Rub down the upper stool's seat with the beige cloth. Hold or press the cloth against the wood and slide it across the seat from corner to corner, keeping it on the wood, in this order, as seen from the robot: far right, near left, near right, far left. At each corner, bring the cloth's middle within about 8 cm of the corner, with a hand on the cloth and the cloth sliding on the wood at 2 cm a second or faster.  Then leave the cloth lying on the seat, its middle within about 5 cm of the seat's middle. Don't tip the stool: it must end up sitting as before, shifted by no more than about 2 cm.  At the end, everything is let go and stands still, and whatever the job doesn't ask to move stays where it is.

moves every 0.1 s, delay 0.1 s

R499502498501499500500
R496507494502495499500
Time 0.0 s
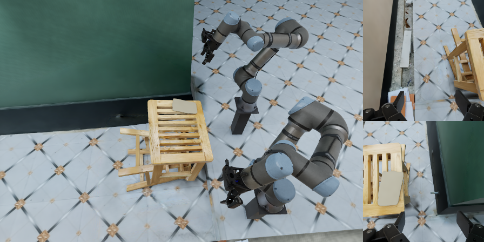C556 R534722521454589499498500600087 L539721313453588498498501600087

R492514486505489498500
R486524477508481496500
R482534468511473495500
R479544459513466494500
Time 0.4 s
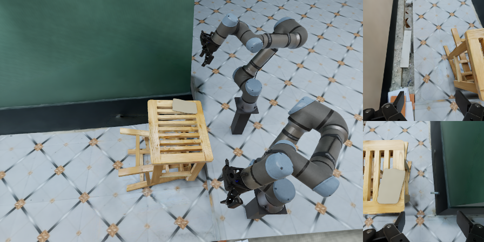C556 R532725518456590499490496599087 L539721313453588498498501600087

R479553451515459493500
R480561445517454492500
R482567440518450491500
R486572437519446491500
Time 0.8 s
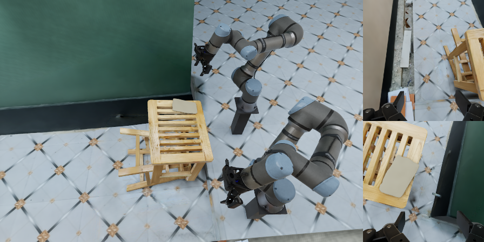C556 R527737507462592497459486590087 L539721313453588498498501600087

R490574436519444491500
R496575437518444491500
R501575439517444492500
R505572443515446492500
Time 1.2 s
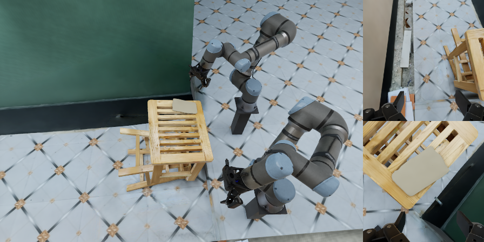C556 R524754492471596496422479559087 L539721313453588498498501600087

R508568448514450493500
R511561455512454493500
R511553462510460494500
R511543470508468495500
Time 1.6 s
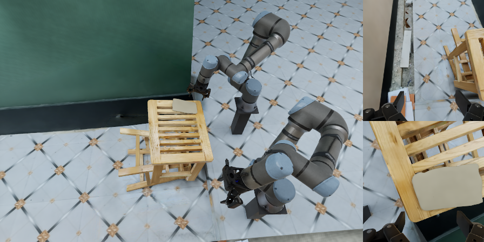C556 R525771479479598497404480519087 L539721313453588498498501600087

R509532479506476496500
R506520487504485498500
R504512492502491499500
R502506496501496499500
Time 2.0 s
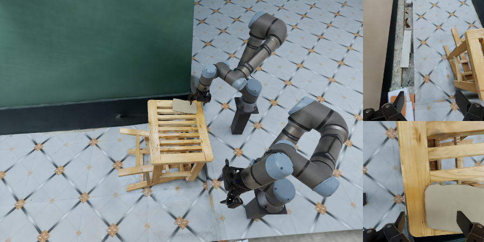C556 R527779474483598498402483496087 L539721313453588498498501600087

R501503498
R500502499
hold
hold
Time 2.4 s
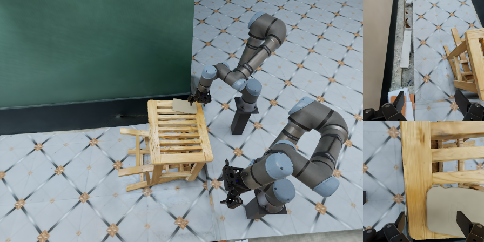C556 R528780473483599498402483494087 L539721313453588498498501600087

hold
hold
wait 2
R500500500500500500460
R500502500500500500460
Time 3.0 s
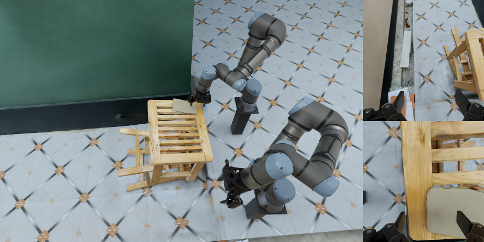C556 R528780473483599498402483493087 L539721313453588498498501600087

R500503500500500500460
R499503500
R499504500500500500465
R499505500500500500480
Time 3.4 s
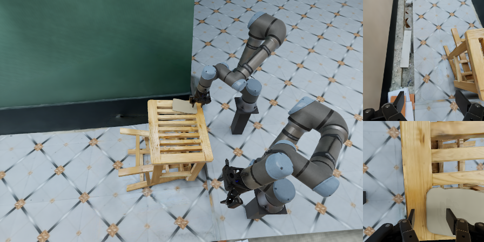C556 R527781473483599498402483494052 L539721313453588498498501600087

R499505500500500500490
R499505500500501500490
R500505500
R500505500
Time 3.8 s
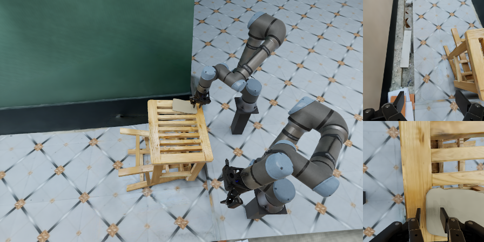C556 R527781473483599498402483494037 L539721313453588498498501600087

R500505500
R499505499
R499505499
R499504499
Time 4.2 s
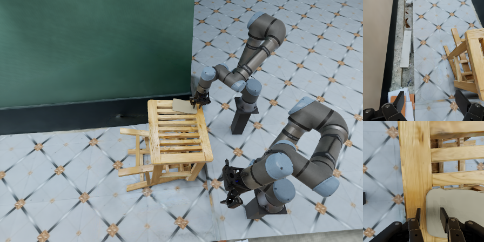C556 R527782472483599498402483494037 L539721313453588498498501600087

R499504500
R500504500
R500504500
R500504500
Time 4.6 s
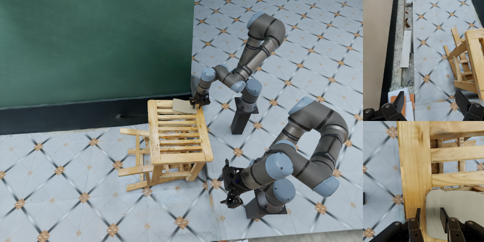C556 R527783472483599498402483494037 L539721313453588498498501600087

R500504500
R500504500
R500505501
R500505501
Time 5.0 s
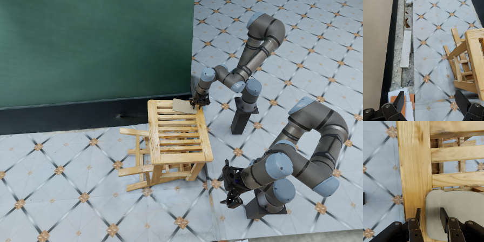C556 R527784472483599498402483494037 L539721313453588498498501600087

R499505501
R499505500
R500504500
R500504500
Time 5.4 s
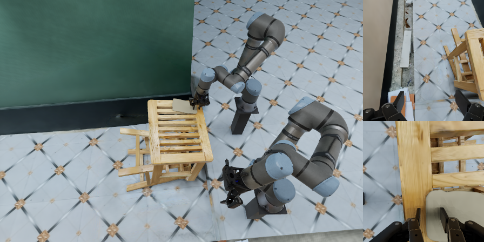C556 R526785472483599498402483494037 L539721313453588498498501600087

R500504500
R500504500
R500505500
R500505501
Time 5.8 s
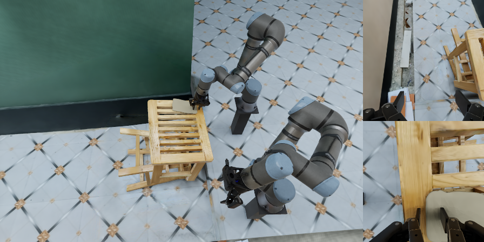C556 R526786472483599498402483494037 L539721313453588498498501600087

R500500500
R500500500
R501499500
hold
hold
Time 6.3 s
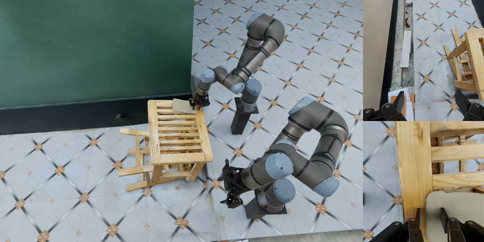C556 R526786472483599498402483494037 L539721313453588498498501600087

hold
R501498500500500500463
R500497500500500500463
R500498500500500500463
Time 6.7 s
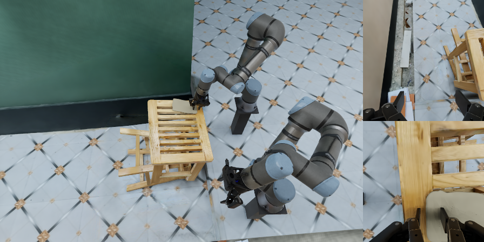C556 R526786472483599498402483494037 L539721313453588498498501600087

hold
R500499500500500500478
R500499500500500500492
R500499500500500500492
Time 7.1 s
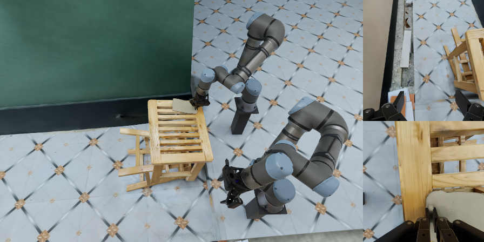C556 R526785472484599498402483494009 L539721313453588498498501600087

R500499500500500500492
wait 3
R494498500
R489495500
R484492500500501501492
R481491500
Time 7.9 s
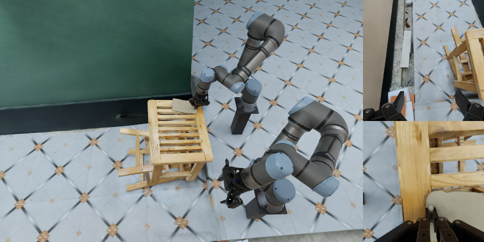C556 R525784472483599498402483494009 L539721313453588498498501600087

R480490499
R479489500499501500492
R479489500
R481491500499501500492
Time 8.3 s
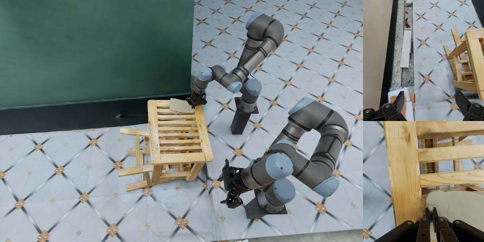C556 R521782472483598498402483495009 L539721313453588498498501600087

R480493499
R479495499500502500492
R478496499
R477496499
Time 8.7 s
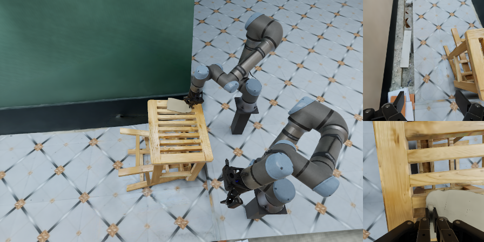C556 R516780472482598498402482496009 L539721313453588498498501600087

R476497500
R476497500
R476497500500501500492
R481498500
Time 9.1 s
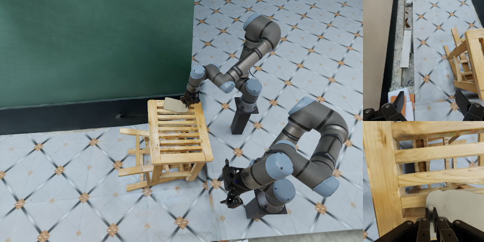C556 R510778472482598498402482497009 L539721313453588498498501600087

R481498499
R480498499500502500492
R478498499
R477497499
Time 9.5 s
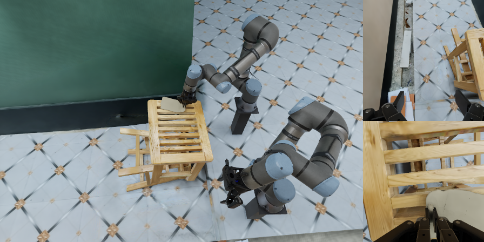C556 R505777472482598498402482498009 L539721313453588498498501600087

R476497500
R476497500500501499492
R476497500
R481498500
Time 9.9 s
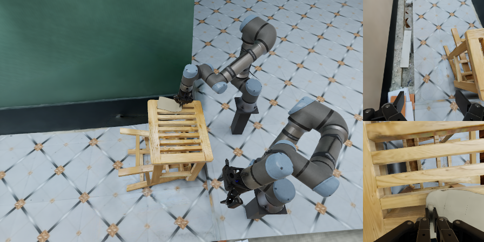C556 R500776471482598498402482500009 L539721313453588498498501600087

R481498499500501499492
R481499499
R479498499499502500492
R477498499
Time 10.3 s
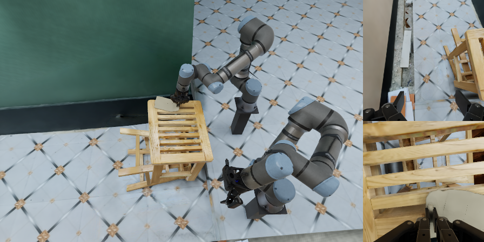C556 R495775471483598498402483500009 L539721313453588498498501600087

R476498500
R476498500
R476498500
R481498500
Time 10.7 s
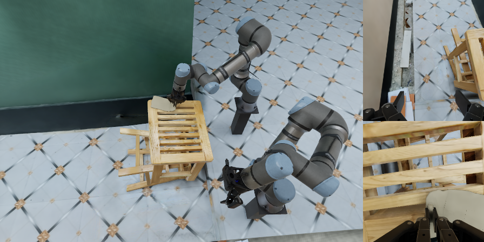C556 R489775471482598498402482502009 L539721313453588498498501600087

R481498499500501499492
R480498499
R478498499500502499492
R477498499
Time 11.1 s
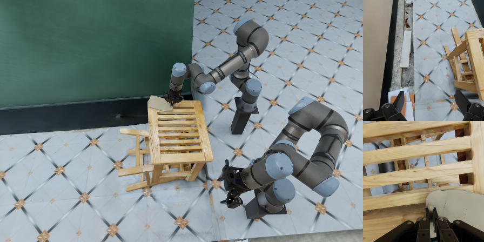C556 R484774471482598498402482502009 L539721313453588498498501600087

R476498499
R476498500
R476498500500501500492
R481499500
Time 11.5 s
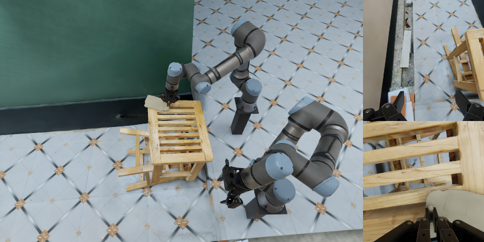C556 R479773471483598498402483504009 L539721313453588498498501600087

R491500496
R500502491
R508503487
R513504484
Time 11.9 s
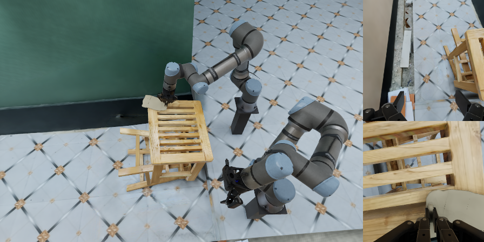C556 R476772470482598498402482504009 L539721313453588498498501600087

R516504483
R517503483
R517503482
R517503482
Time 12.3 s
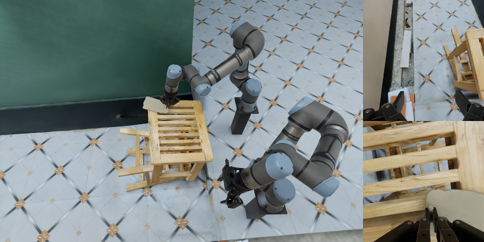C556 R479773466483598498402483504009 L539721313453588498498501600087

R514503485
R514503485
R514503485
R515503484
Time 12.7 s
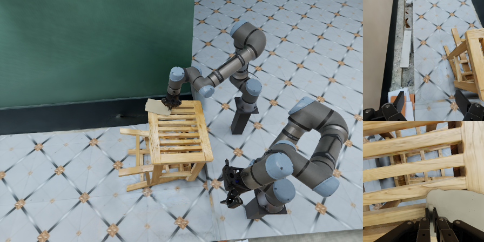C556 R482774462483598498402483504009 L539721313453588498498501600087

R516503483
R517503483
R517503483
R518503482
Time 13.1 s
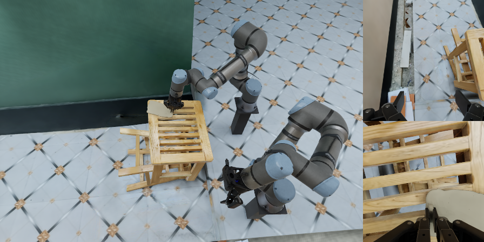C556 R486774458483598498402483504009 L539721313453588498498501600087

R518503482
R515503485
R514503485
R514503485
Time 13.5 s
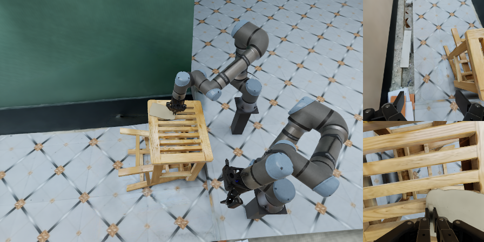C556 R490775454483598498402483504009 L539721313453588498498501600087

R515503484
R516503483
R517503483
R518504483
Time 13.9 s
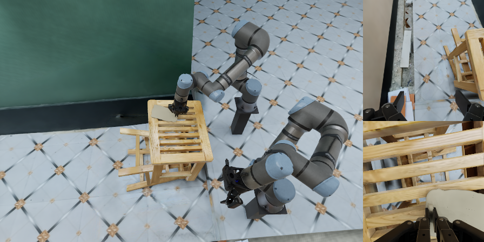C556 R493775450483598498402483504009 L539721313453588498498501600087

R518504483
R518504482
R514503485
R514503485
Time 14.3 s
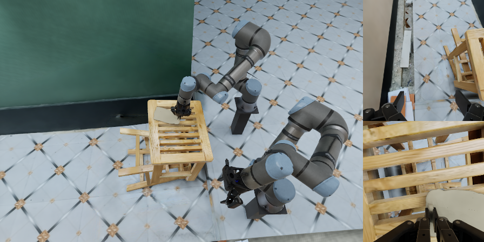C556 R497776446483598498402483504009 L539721313453588498498501600087

R514503485
R515503484
R517503484
R517503483
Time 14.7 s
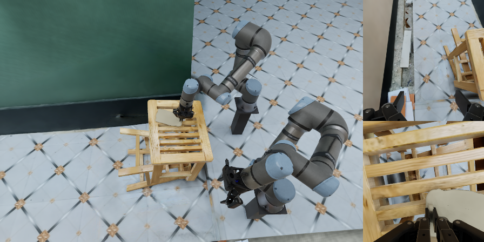C556 R501776442483598498402483504009 L539721313453588498498501600087

R517503483
R517503482
R517503482
R515503485
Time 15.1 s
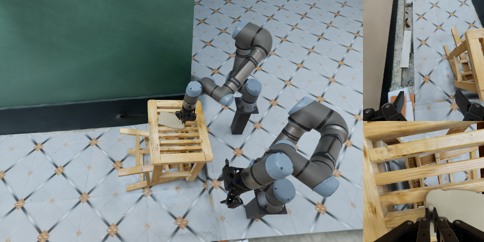C556 R505777438483598498402483504009 L539721313453588498498501600087

R515503486
R515503485
R516503484
R516503483
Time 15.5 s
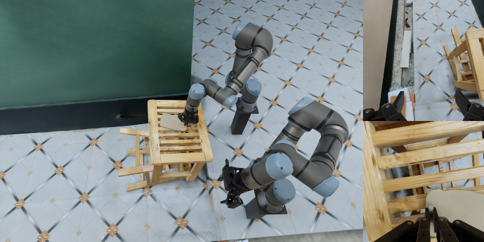C556 R508777434483598498402483504009 L539721313453588498498501600087

R517503483
R517503483
R517504483
R517504482
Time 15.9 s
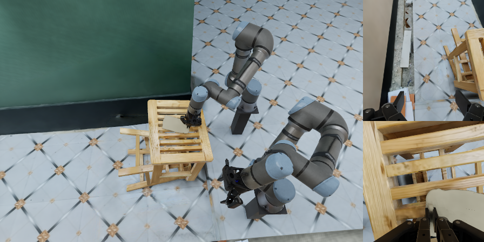C556 R512778430483598498402483504009 L539721313453588498498501600087

R514503485
R514503485
R515503485
R516503485
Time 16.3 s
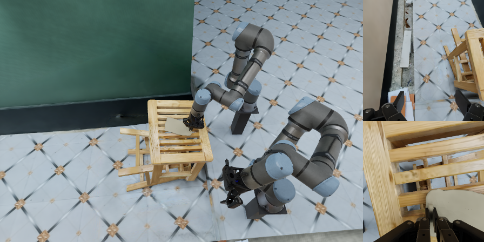C556 R516779426483598498402483504009 L539721313453588498498501600087

R517503484
R517503483
R517503483
R517504483
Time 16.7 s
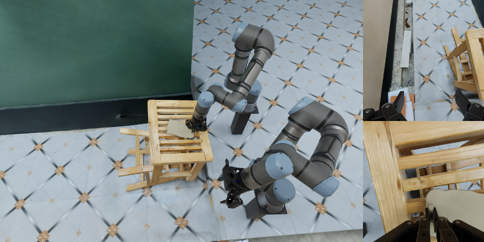C556 R519779422482598498402483504009 L539721313453588498498501600087

R518504483
R515504486
R515504486
R515503485
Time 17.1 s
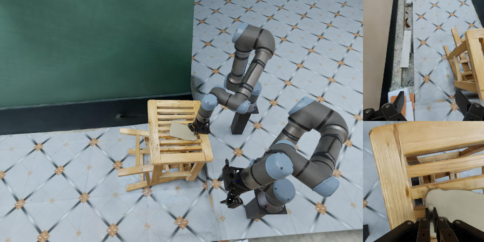C556 R523780418482598498402483504009 L539721313453588498498501600087

R515504484
R516504483
R517505483
R517505483
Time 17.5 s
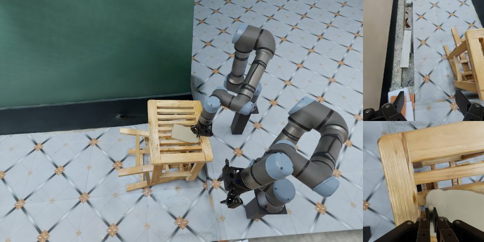C556 R527780414482598497402482504009 L539721313453588498498501600087

R517504482
R517504482
R514504485
R514504485
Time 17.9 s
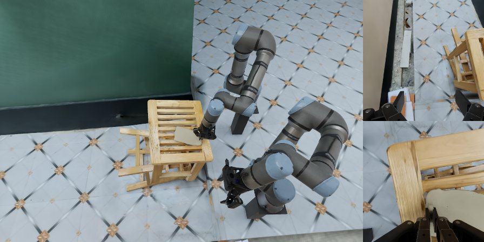C556 R531781410482598498402483504009 L539721313453588498498501600087

R514504485
R515504484
R516504483
R517504483
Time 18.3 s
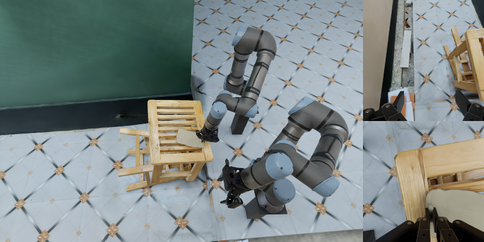C556 R534781406482598498402483504009 L539721313453588498498501600087

R517504482
R517504482
R517504482
R514504485
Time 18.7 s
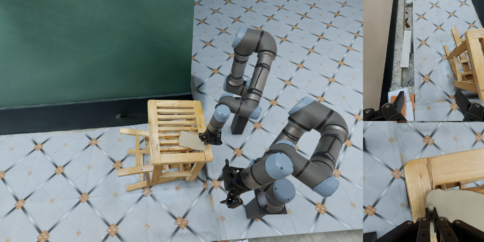C556 R538782402482598498402483504009 L539721313453588498498501600087

R514504486
R515504485
R516504484
R516504483
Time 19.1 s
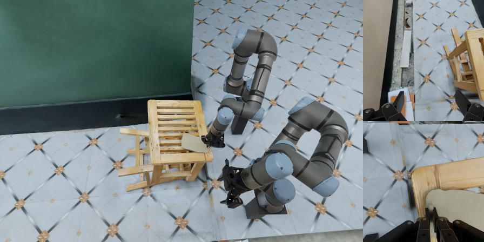C556 R542782398482598498402483504009 L539721313453588498498501600087

R517504483
R517504482
R517504482
R517504482
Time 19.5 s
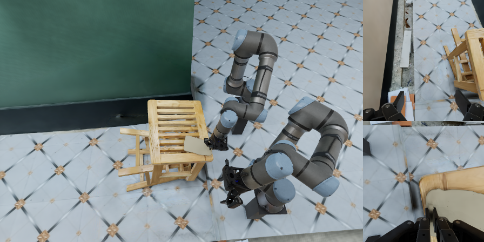C556 R546783394482598498402483504009 L539721313453588498498501600087

R514504485
R514504485
R514504485
R515504484
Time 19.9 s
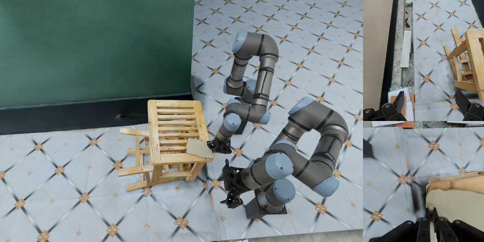C556 R549783390482598498402483504009 L539721313453588498498501600087

R516504483
R517504483
R517504482
R517504482
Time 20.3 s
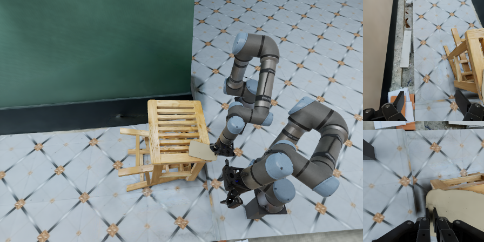C556 R553784386482598498402483504009 L539721313453588498498501600087

R517505482
R514504485
R510504496
R505503506
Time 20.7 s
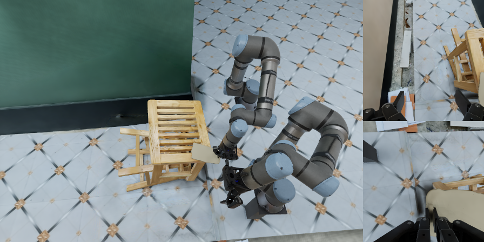C556 R557785382482598498402483504009 L539721313453588498498501600087

R501502514
R499502520
R498501523
R497501525
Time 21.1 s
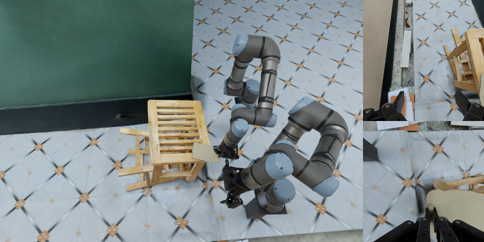C556 R557785384483598498402483504009 L539721313453588498498501600087

R497501525
R496501525
R497501521
R497501521
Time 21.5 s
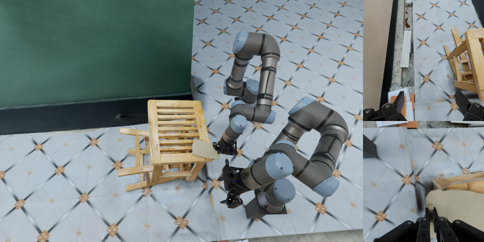C556 R557785390482598498402483504009 L539721313453588498498501600087

R497500522
R497500523
R497500524
R497501525
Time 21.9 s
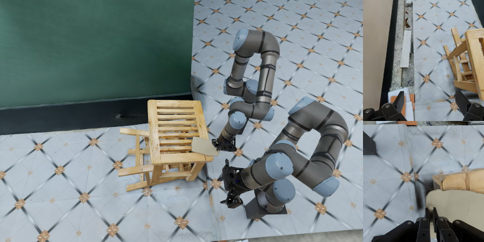C556 R556785395482598498402483504009 L539721313453588498498501600087

R497501525
R497501525
R497501525
R497501521
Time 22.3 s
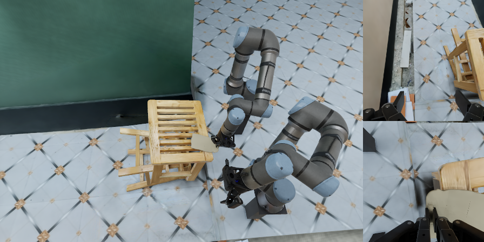C556 R555785401482598498402483504009 L539721313453588498498501600087

R497501521
R497501522
R497501523
R497501524
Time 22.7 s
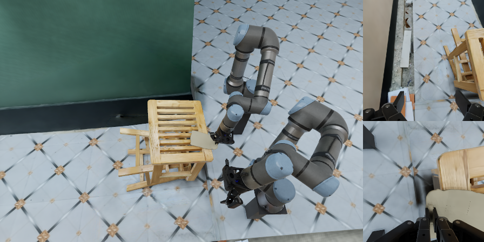C556 R555785406482598498402483504009 L539721313453588498498501600087

R497501525
R497501525
R497501525
R497501525
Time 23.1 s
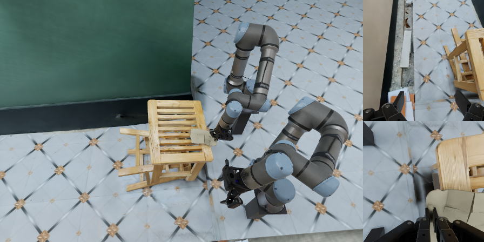C556 R554785411482598498402483504009 L539721313453588498498501600087

R497501521
R497501521
R497501522
R497501523
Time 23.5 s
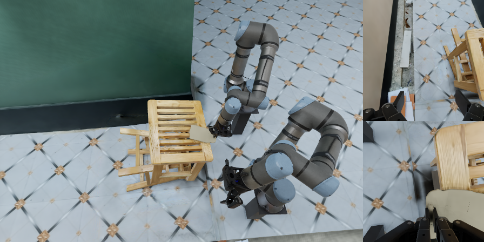C556 R553785417482598498402483504009 L539721313453588498498501600087

R497501524
R497501525
R497501525
R497501526
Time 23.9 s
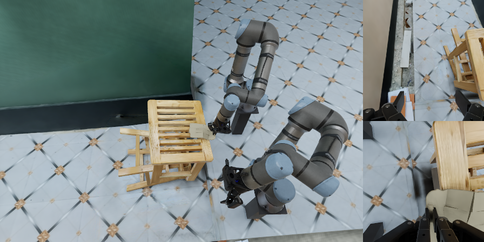C556 R553785422482598498402483504009 L539721313453588498498501600087

R497501526
R498501522
R498501522
R497501522
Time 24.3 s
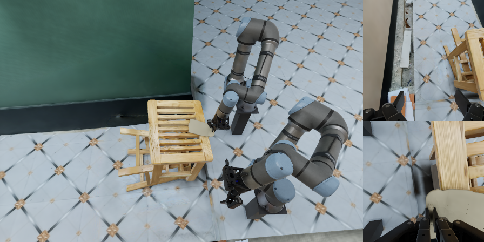C556 R552785428482598498402482504009 L539721313453588498498501600087

R497501523
R497501524
R497502525
R497502525
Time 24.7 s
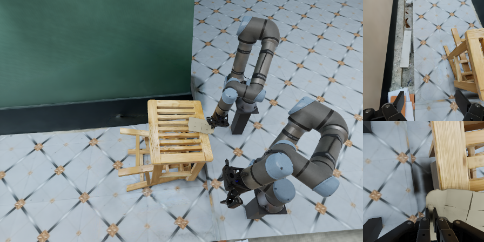C556 R551785433482598498402482504009 L539721313453588498498501600087

R497502526
R497501526
R498501522
R498501522
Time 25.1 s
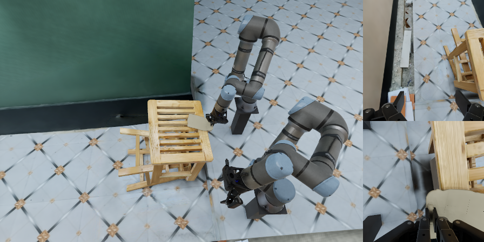C556 R551785439482598498402482504009 L539721313453588498498501600087

R498501522
R498502523
R497502524
R497502525
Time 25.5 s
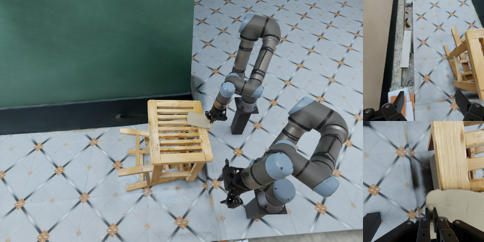C556 R550785444482598498402482504009 L539721313453588498498501600087

R497501525
R497501526
R497501526
R498501522
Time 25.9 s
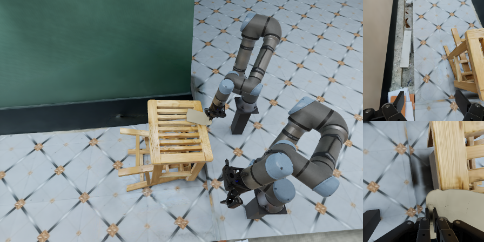C556 R549785450482598498402482504009 L539721313453588498498501600087

R498501521
R498502522
R498502523
R497502524
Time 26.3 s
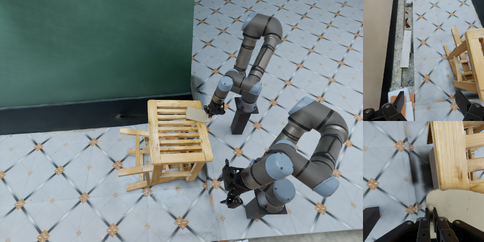C556 R549785455482598498402482504009 L539721313453588498498501600087

R497501525
R497501525
R497501525
R498501525
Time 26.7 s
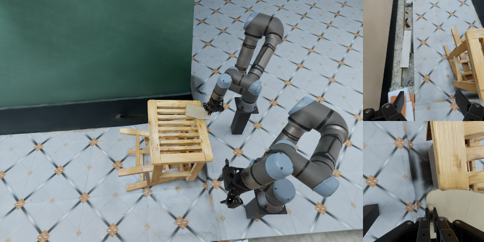C556 R548785461482598498402482504009 L539721313453588498498501600087

R498502522
R498502521
R498502519
R498501519
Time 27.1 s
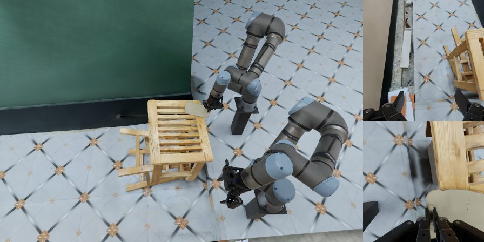C556 R547785466482598498402482504009 L539721313453588498498501600087

R498501518
R499501517
R499501515
R499501514
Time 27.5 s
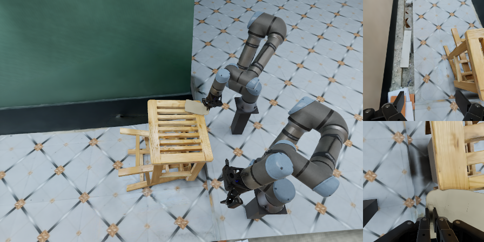C556 R547785470482598498402482504009 L539721313453588498498501600087

R499502513
R499502512
R499502511
R500501510
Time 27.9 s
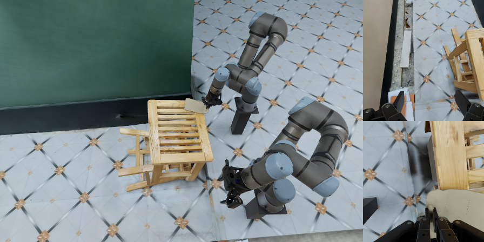C556 R546785474482598498402482504009 L539721313453588498498501600087

R500501509
R500501508
R500501507
R500502506
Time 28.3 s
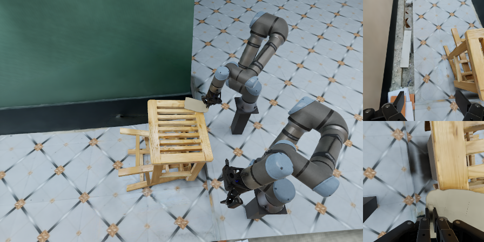C556 R546785476482598498402482504009 L539721313453588498498501600087

R500502506
R500502505
R500501505
R500501505
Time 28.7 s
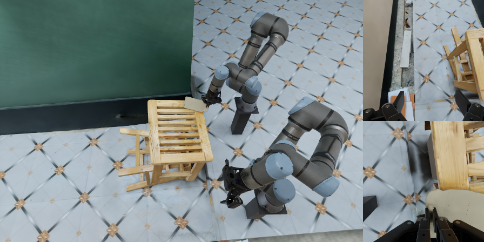C556 R546785477482598498402482504009 L539721313453588498498501600087

R500501505
R500501505
R500501505
R500501505
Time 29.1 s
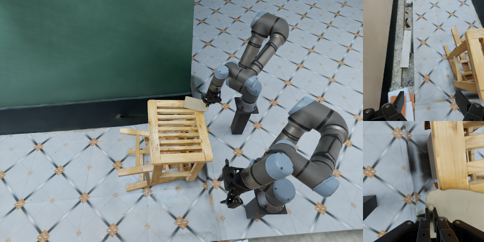C556 R546785478482598498402482504009 L539721313453588498498501600087

R500502505
R500502505
R500502504
R500501503
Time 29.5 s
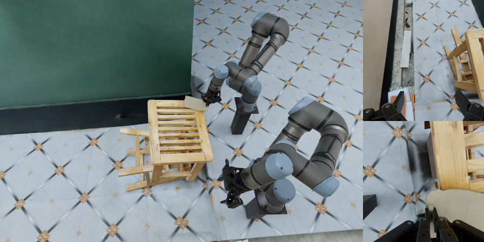C556 R546785479482598498402482504009 L539721313453588498498501600087

R500501502
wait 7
R497499494
R495499489
R492498484
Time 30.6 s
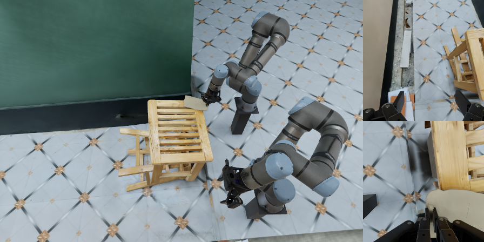C556 R546785479483598498402483504009 L539721313453588498498501600087

R490497480
R489497479
R488496478
R488496478
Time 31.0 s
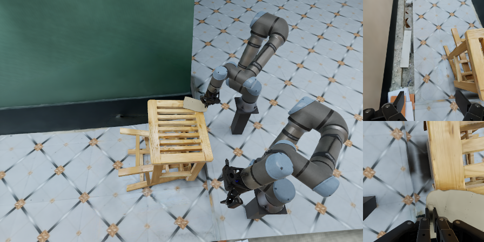C556 R544785475483598498402483504009 L539721313453588498498501600087

R488496477
R490497481
R490497481
R489497481
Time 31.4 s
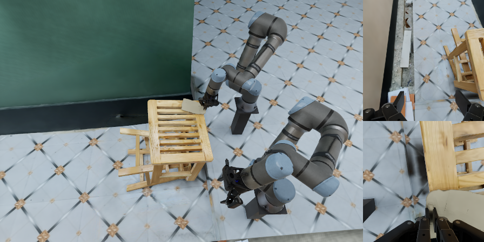C556 R541784470483598498402483504009 L539721313453588498498501600087

R489497480
R488497479
R488497478
R488497478
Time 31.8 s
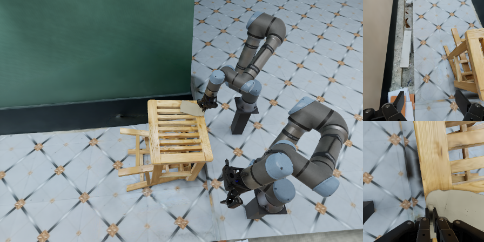C556 R538784466483598498402483504009 L539721313453588498498501600087

R488497477
R488497477
R490497481
R490497481
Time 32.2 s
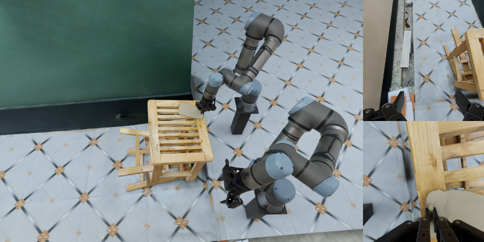C556 R536783461483598498402483504009 L539721313453588498498501600087

R490497481
R489497480
R488497479
R488497478
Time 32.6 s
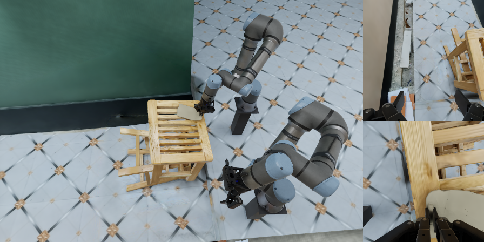C556 R533782456483598498402483504009 L539721313453588498498501600087

R488497477
R488497477
R488497477
R490497481
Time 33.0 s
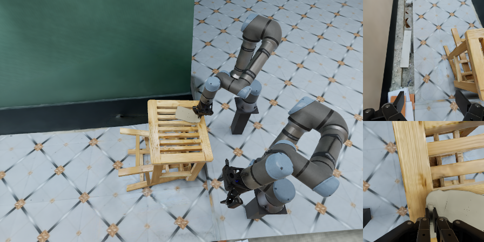C556 R530782451483598498402483504009 L539721313453588498498501600087

R490497481
R490497481
R489497480
R488497479
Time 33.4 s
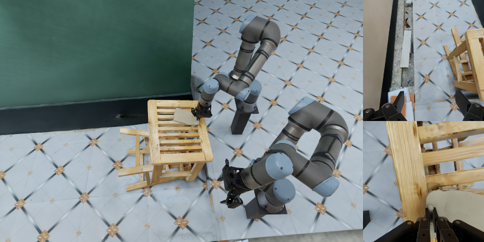C556 R528781447483598498402483504009 L539721313453588498498501600087

R488497478
R488497478
R488497478
R488497477
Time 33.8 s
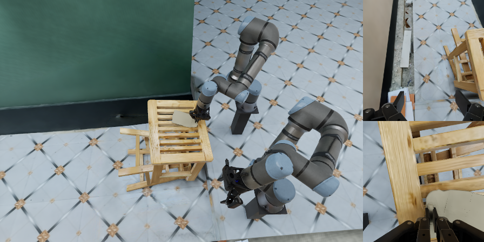C556 R525781442483598498402483504009 L539721313453588498498501600087

R490498481
R490498481
R490498481
R490497480
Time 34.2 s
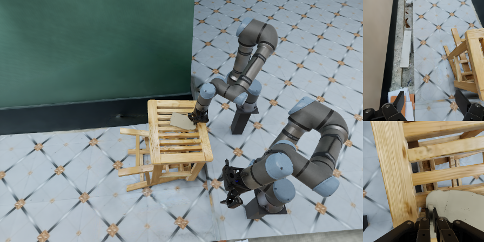C556 R522780437483598498402483504009 L539721313453588498498501600087

R489497479
R489497478
R488497478
R488497478
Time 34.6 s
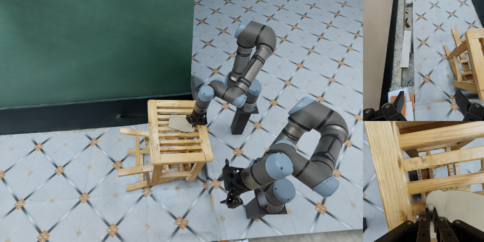C556 R520779432483598498402483504009 L539721313453588498498501600087

R488497478
R490498482
R490498481
R490498481
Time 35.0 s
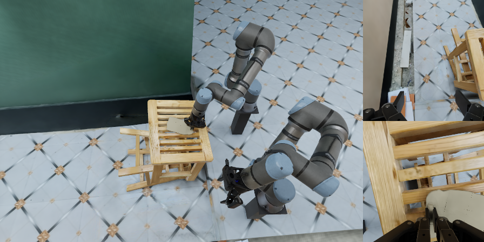C556 R517779427483598498402483504009 L539721313453588498498501600087

R490498480
R489498479
R489497478
R489497478
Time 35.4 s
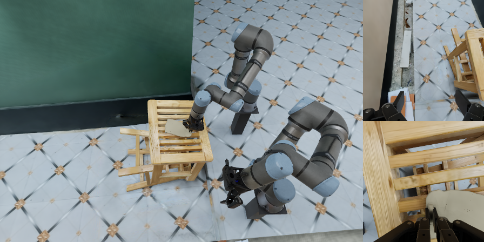C556 R515778423483598498402483504009 L539721313453588498498501600087

R488497477
R488497477
R490498481
R490498481
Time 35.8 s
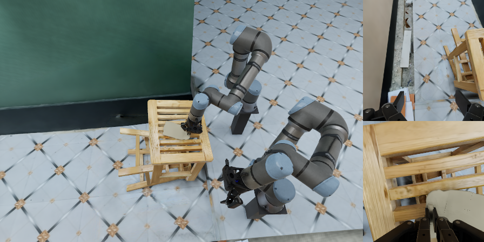C556 R512778417483598498402483504009 L539721313453588498498501600087

R490498481
R490498480
R489498479
R489498478
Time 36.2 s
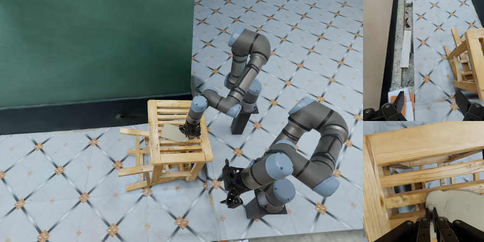C556 R509777413483598498402483504009 L539721313453588498498501600087

R489497478
R489497478
R488497478
R490498482
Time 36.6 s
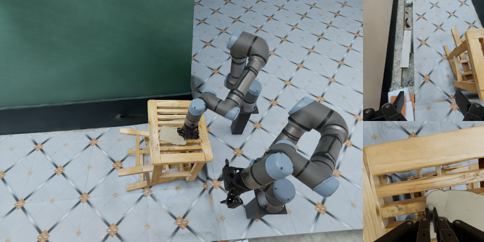C556 R507777408483598498402483504009 L539721313453588498498501600087

R490498481
R490498481
R490498480
R489498479
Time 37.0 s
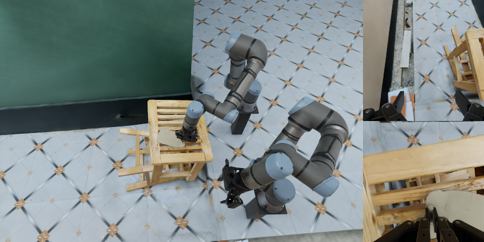C556 R504776404483598498402483504009 L539721313453588498498501600087

R489498478
R488498478
R488498477
R488497477
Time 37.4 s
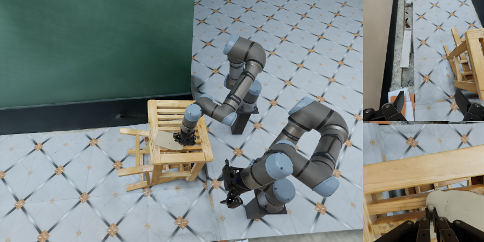C556 R501776399483598498402483504009 L539721313453588498498501600087

R491498481
R491498482
R491498481
R490498480
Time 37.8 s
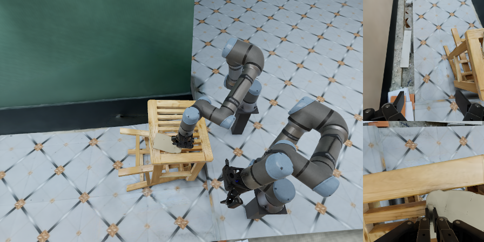C556 R499775394483598498402483504009 L539721313453588498498501600087

R489498479
R489498478
R488498478
R488498478
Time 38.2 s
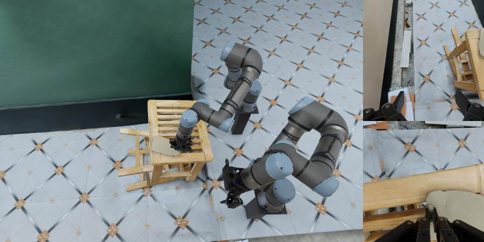C556 R496774389483598498402483504009 L539721313453588498498501600087

R488498478
R491498481
R491498481500501500492
R491498481
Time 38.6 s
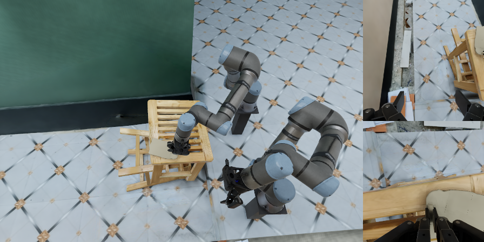C556 R493774384483598498402483504009 L539721313453588498498501600087

R490498480
R489498479
R489498478
R488498478
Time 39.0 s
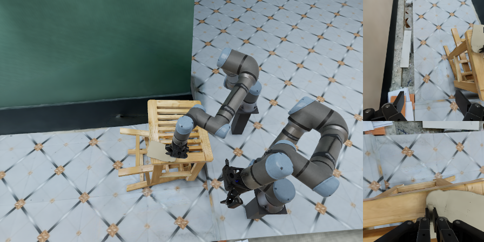C556 R491773380483598498402483505009 L539721313453588498498501600087

R488498478
R488498478
R491499482
R497500492
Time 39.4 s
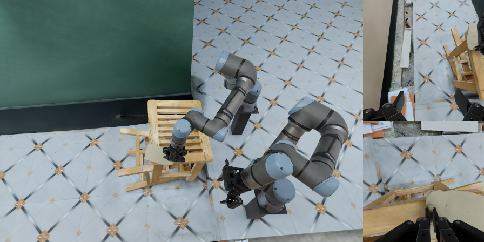C556 R488773374483598498402483505009 L539721313453588498498501600087

R502501502
R507502511
R509502516
R511500519
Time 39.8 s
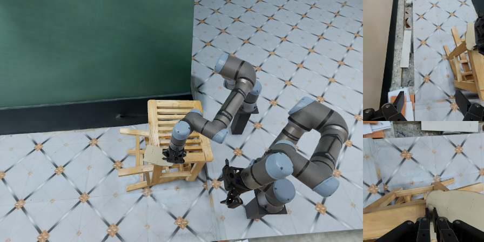C556 R488773374483598498402483505009 L539721313453588498498501600087

R511500521
R512501521
R512501522
R510500518
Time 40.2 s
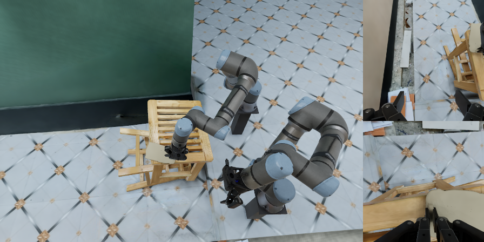C556 R491774379483598498402483505009 L539721313453588498498501600087

R509500518
R509500518
R510501520
R511501521
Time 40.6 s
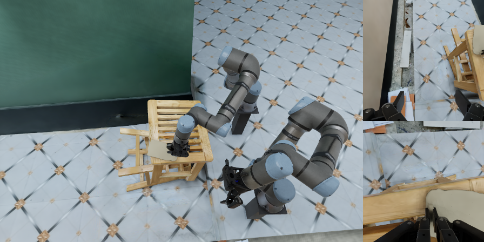C556 R493774383483598498402483505009 L539721313453588498498501600087

R511501521
R512501522
R512501522
R512501522
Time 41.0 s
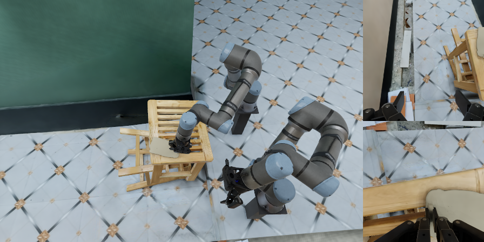C556 R496775388483598498402483505009 L539721313453588498498501600087

R510500518
R509500518
R510500518
R510501519
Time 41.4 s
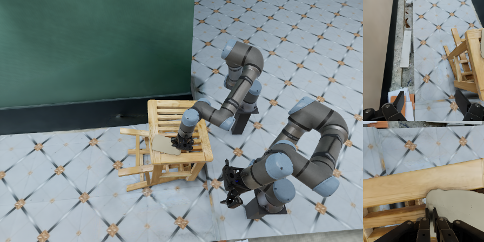C556 R499775393483598498402483505009 L539721313453588498498501600087

R511501521
R511501521
R512501522
R512501522
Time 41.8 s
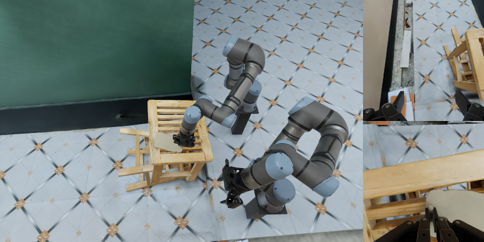C556 R501776397483598498402483505009 L539721313453588498498501600087

R512501522
R510501518
R510501518
R510501518
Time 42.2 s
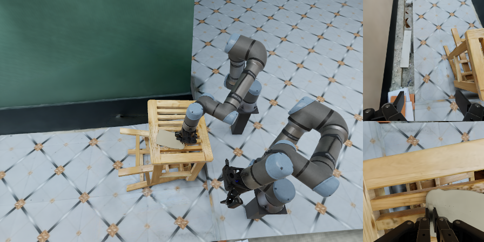C556 R504776402483598498402483505009 L539721313453588498498501600087

R510501519
R511501521
R511501521
R511501522
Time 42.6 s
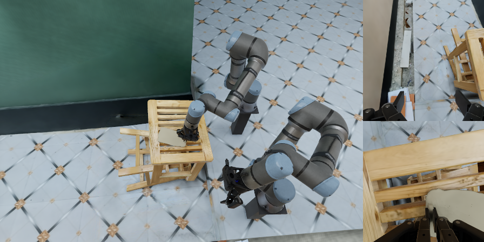C556 R507777407483598498402483505009 L539721313453588498498501600087

R512501522
R512501521
R510501518
R509502517
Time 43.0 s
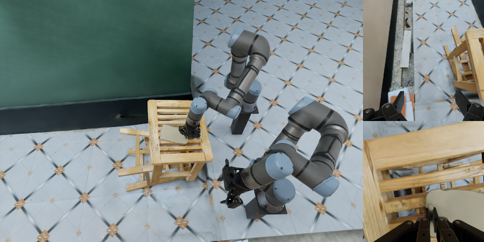C556 R509777412483598498402483505009 L539721313453588498498501600087

R508503516
R508503515
R507503514
R507503513
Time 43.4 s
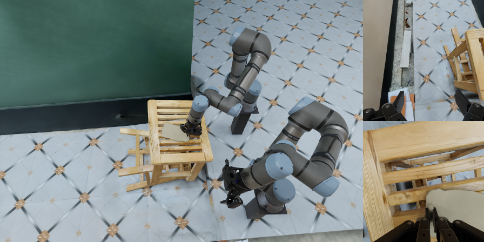C556 R512778416483598498402483505009 L539721313453588498498501600087

R506503512
R506502512
R505502511
R505502510
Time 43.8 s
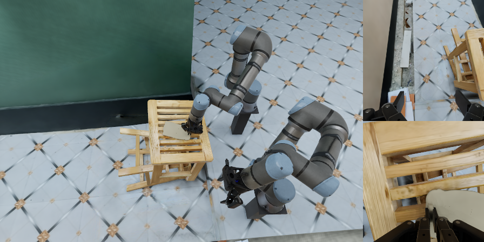C556 R513779419483598498402483505009 L539721313453588498498501600087

R504502508
R504501507
R503501507
R503501506
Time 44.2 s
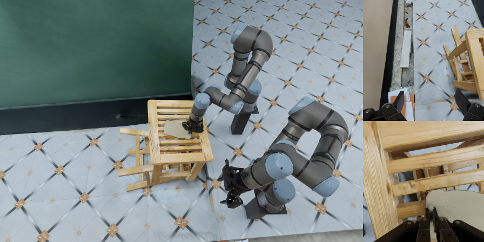C556 R514780421483598498402483505009 L539721313453588498498501600087

R502501506
R502501505
R502500504
R502500504
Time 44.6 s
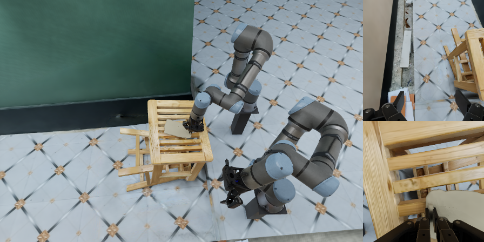C556 R515780422483598498402483505009 L539721313453588498498501600087

R502500504
R502500504
R502500504
R502500504
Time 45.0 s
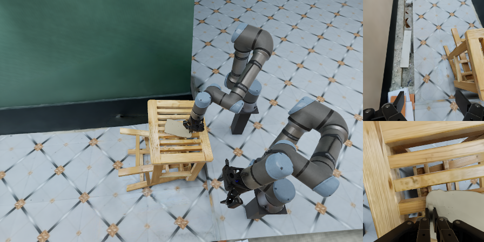C556 R515781423483598498402483505009 L539721313453588498498501600087

R502500504
R502500504
R502500504
R501500503
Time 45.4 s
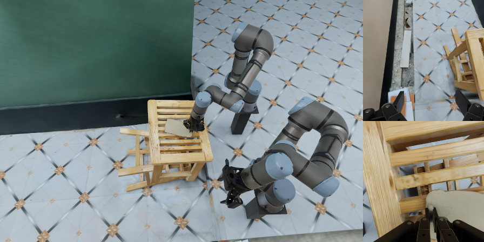C556 R516781424483598498402483505009 L539721313453588498498501600087

R501500503
hold
hold
hold
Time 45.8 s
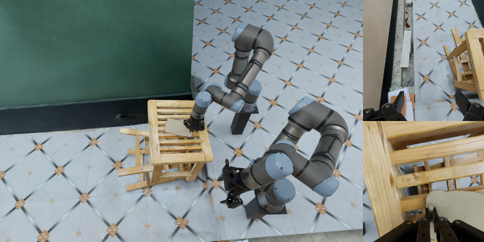C556 R516781425483598498402483505009 L539721313453588498498501600087

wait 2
R500499500500500500518
R500500500500500500518
R500500499500500500518
R500500499500500500518
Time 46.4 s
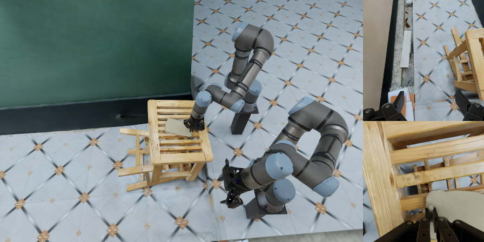C556 R516781425483598498402483505014 L539721313453588498498501600087

R500500499500500500507
hold
hold
hold
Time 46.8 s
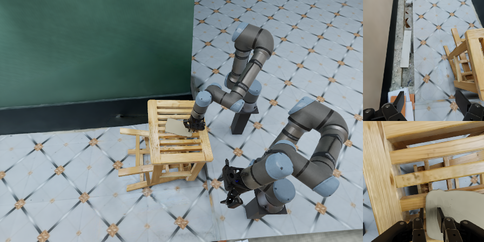C556 R516781425482598498402483505026 L539721313453588498498501600087

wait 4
R504477501500500499535
R508454502500500499535
R512431502500500499540
R515415503500500500540
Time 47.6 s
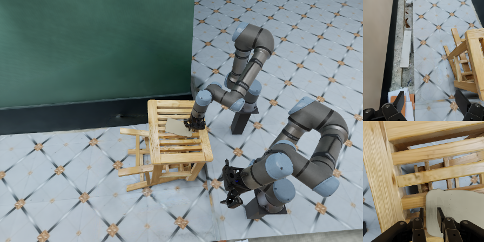C556 R517777425483599498402483505034 L539721313453588498498501600087

R512431502500500500540
R509451502500500500531
R505471502500500500522
R503485501500500500521
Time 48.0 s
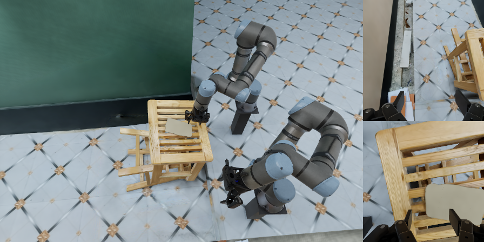C556 R520760425484599498401484505073 L539721313453588498498501600087

R501492501500500501508
R501496501
hold
hold
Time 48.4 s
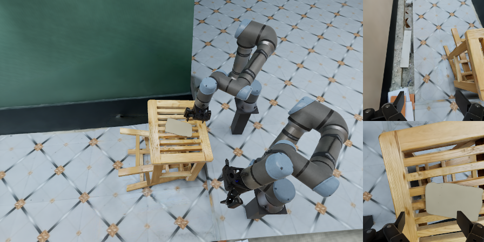C556 R520757425483599498402483505088 L539721313453588498498501600087

R500502500
R499503500
R499503500
R499502500
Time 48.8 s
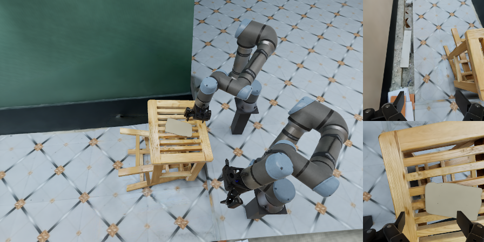C556 R520757426483598498402483505088 L539721313453588498498501600087

hold
hold
hold
hold
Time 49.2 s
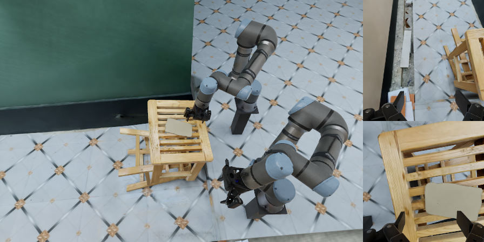C556 R520757425483598498402483505088 L539721313453588498498501600087

hold
hold
hold
hold
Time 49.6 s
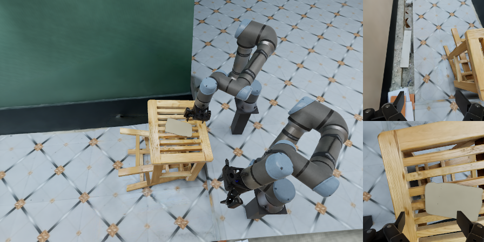C556 R520758426483598498402483505088 L539721313453588498498501600087

hold
hold
hold
hold
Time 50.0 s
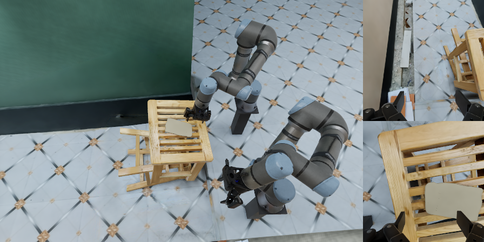C556 R520758426483598498402483505088 L539721313453588498498501600087

hold
hold
hold
hold
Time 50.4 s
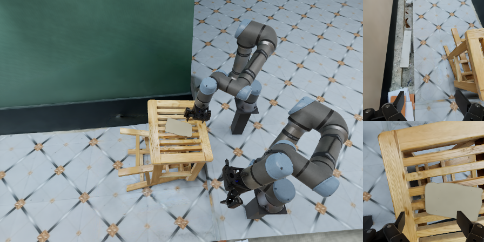C556 R520758426483598498402483505088 L539721313453588498498501600087

done
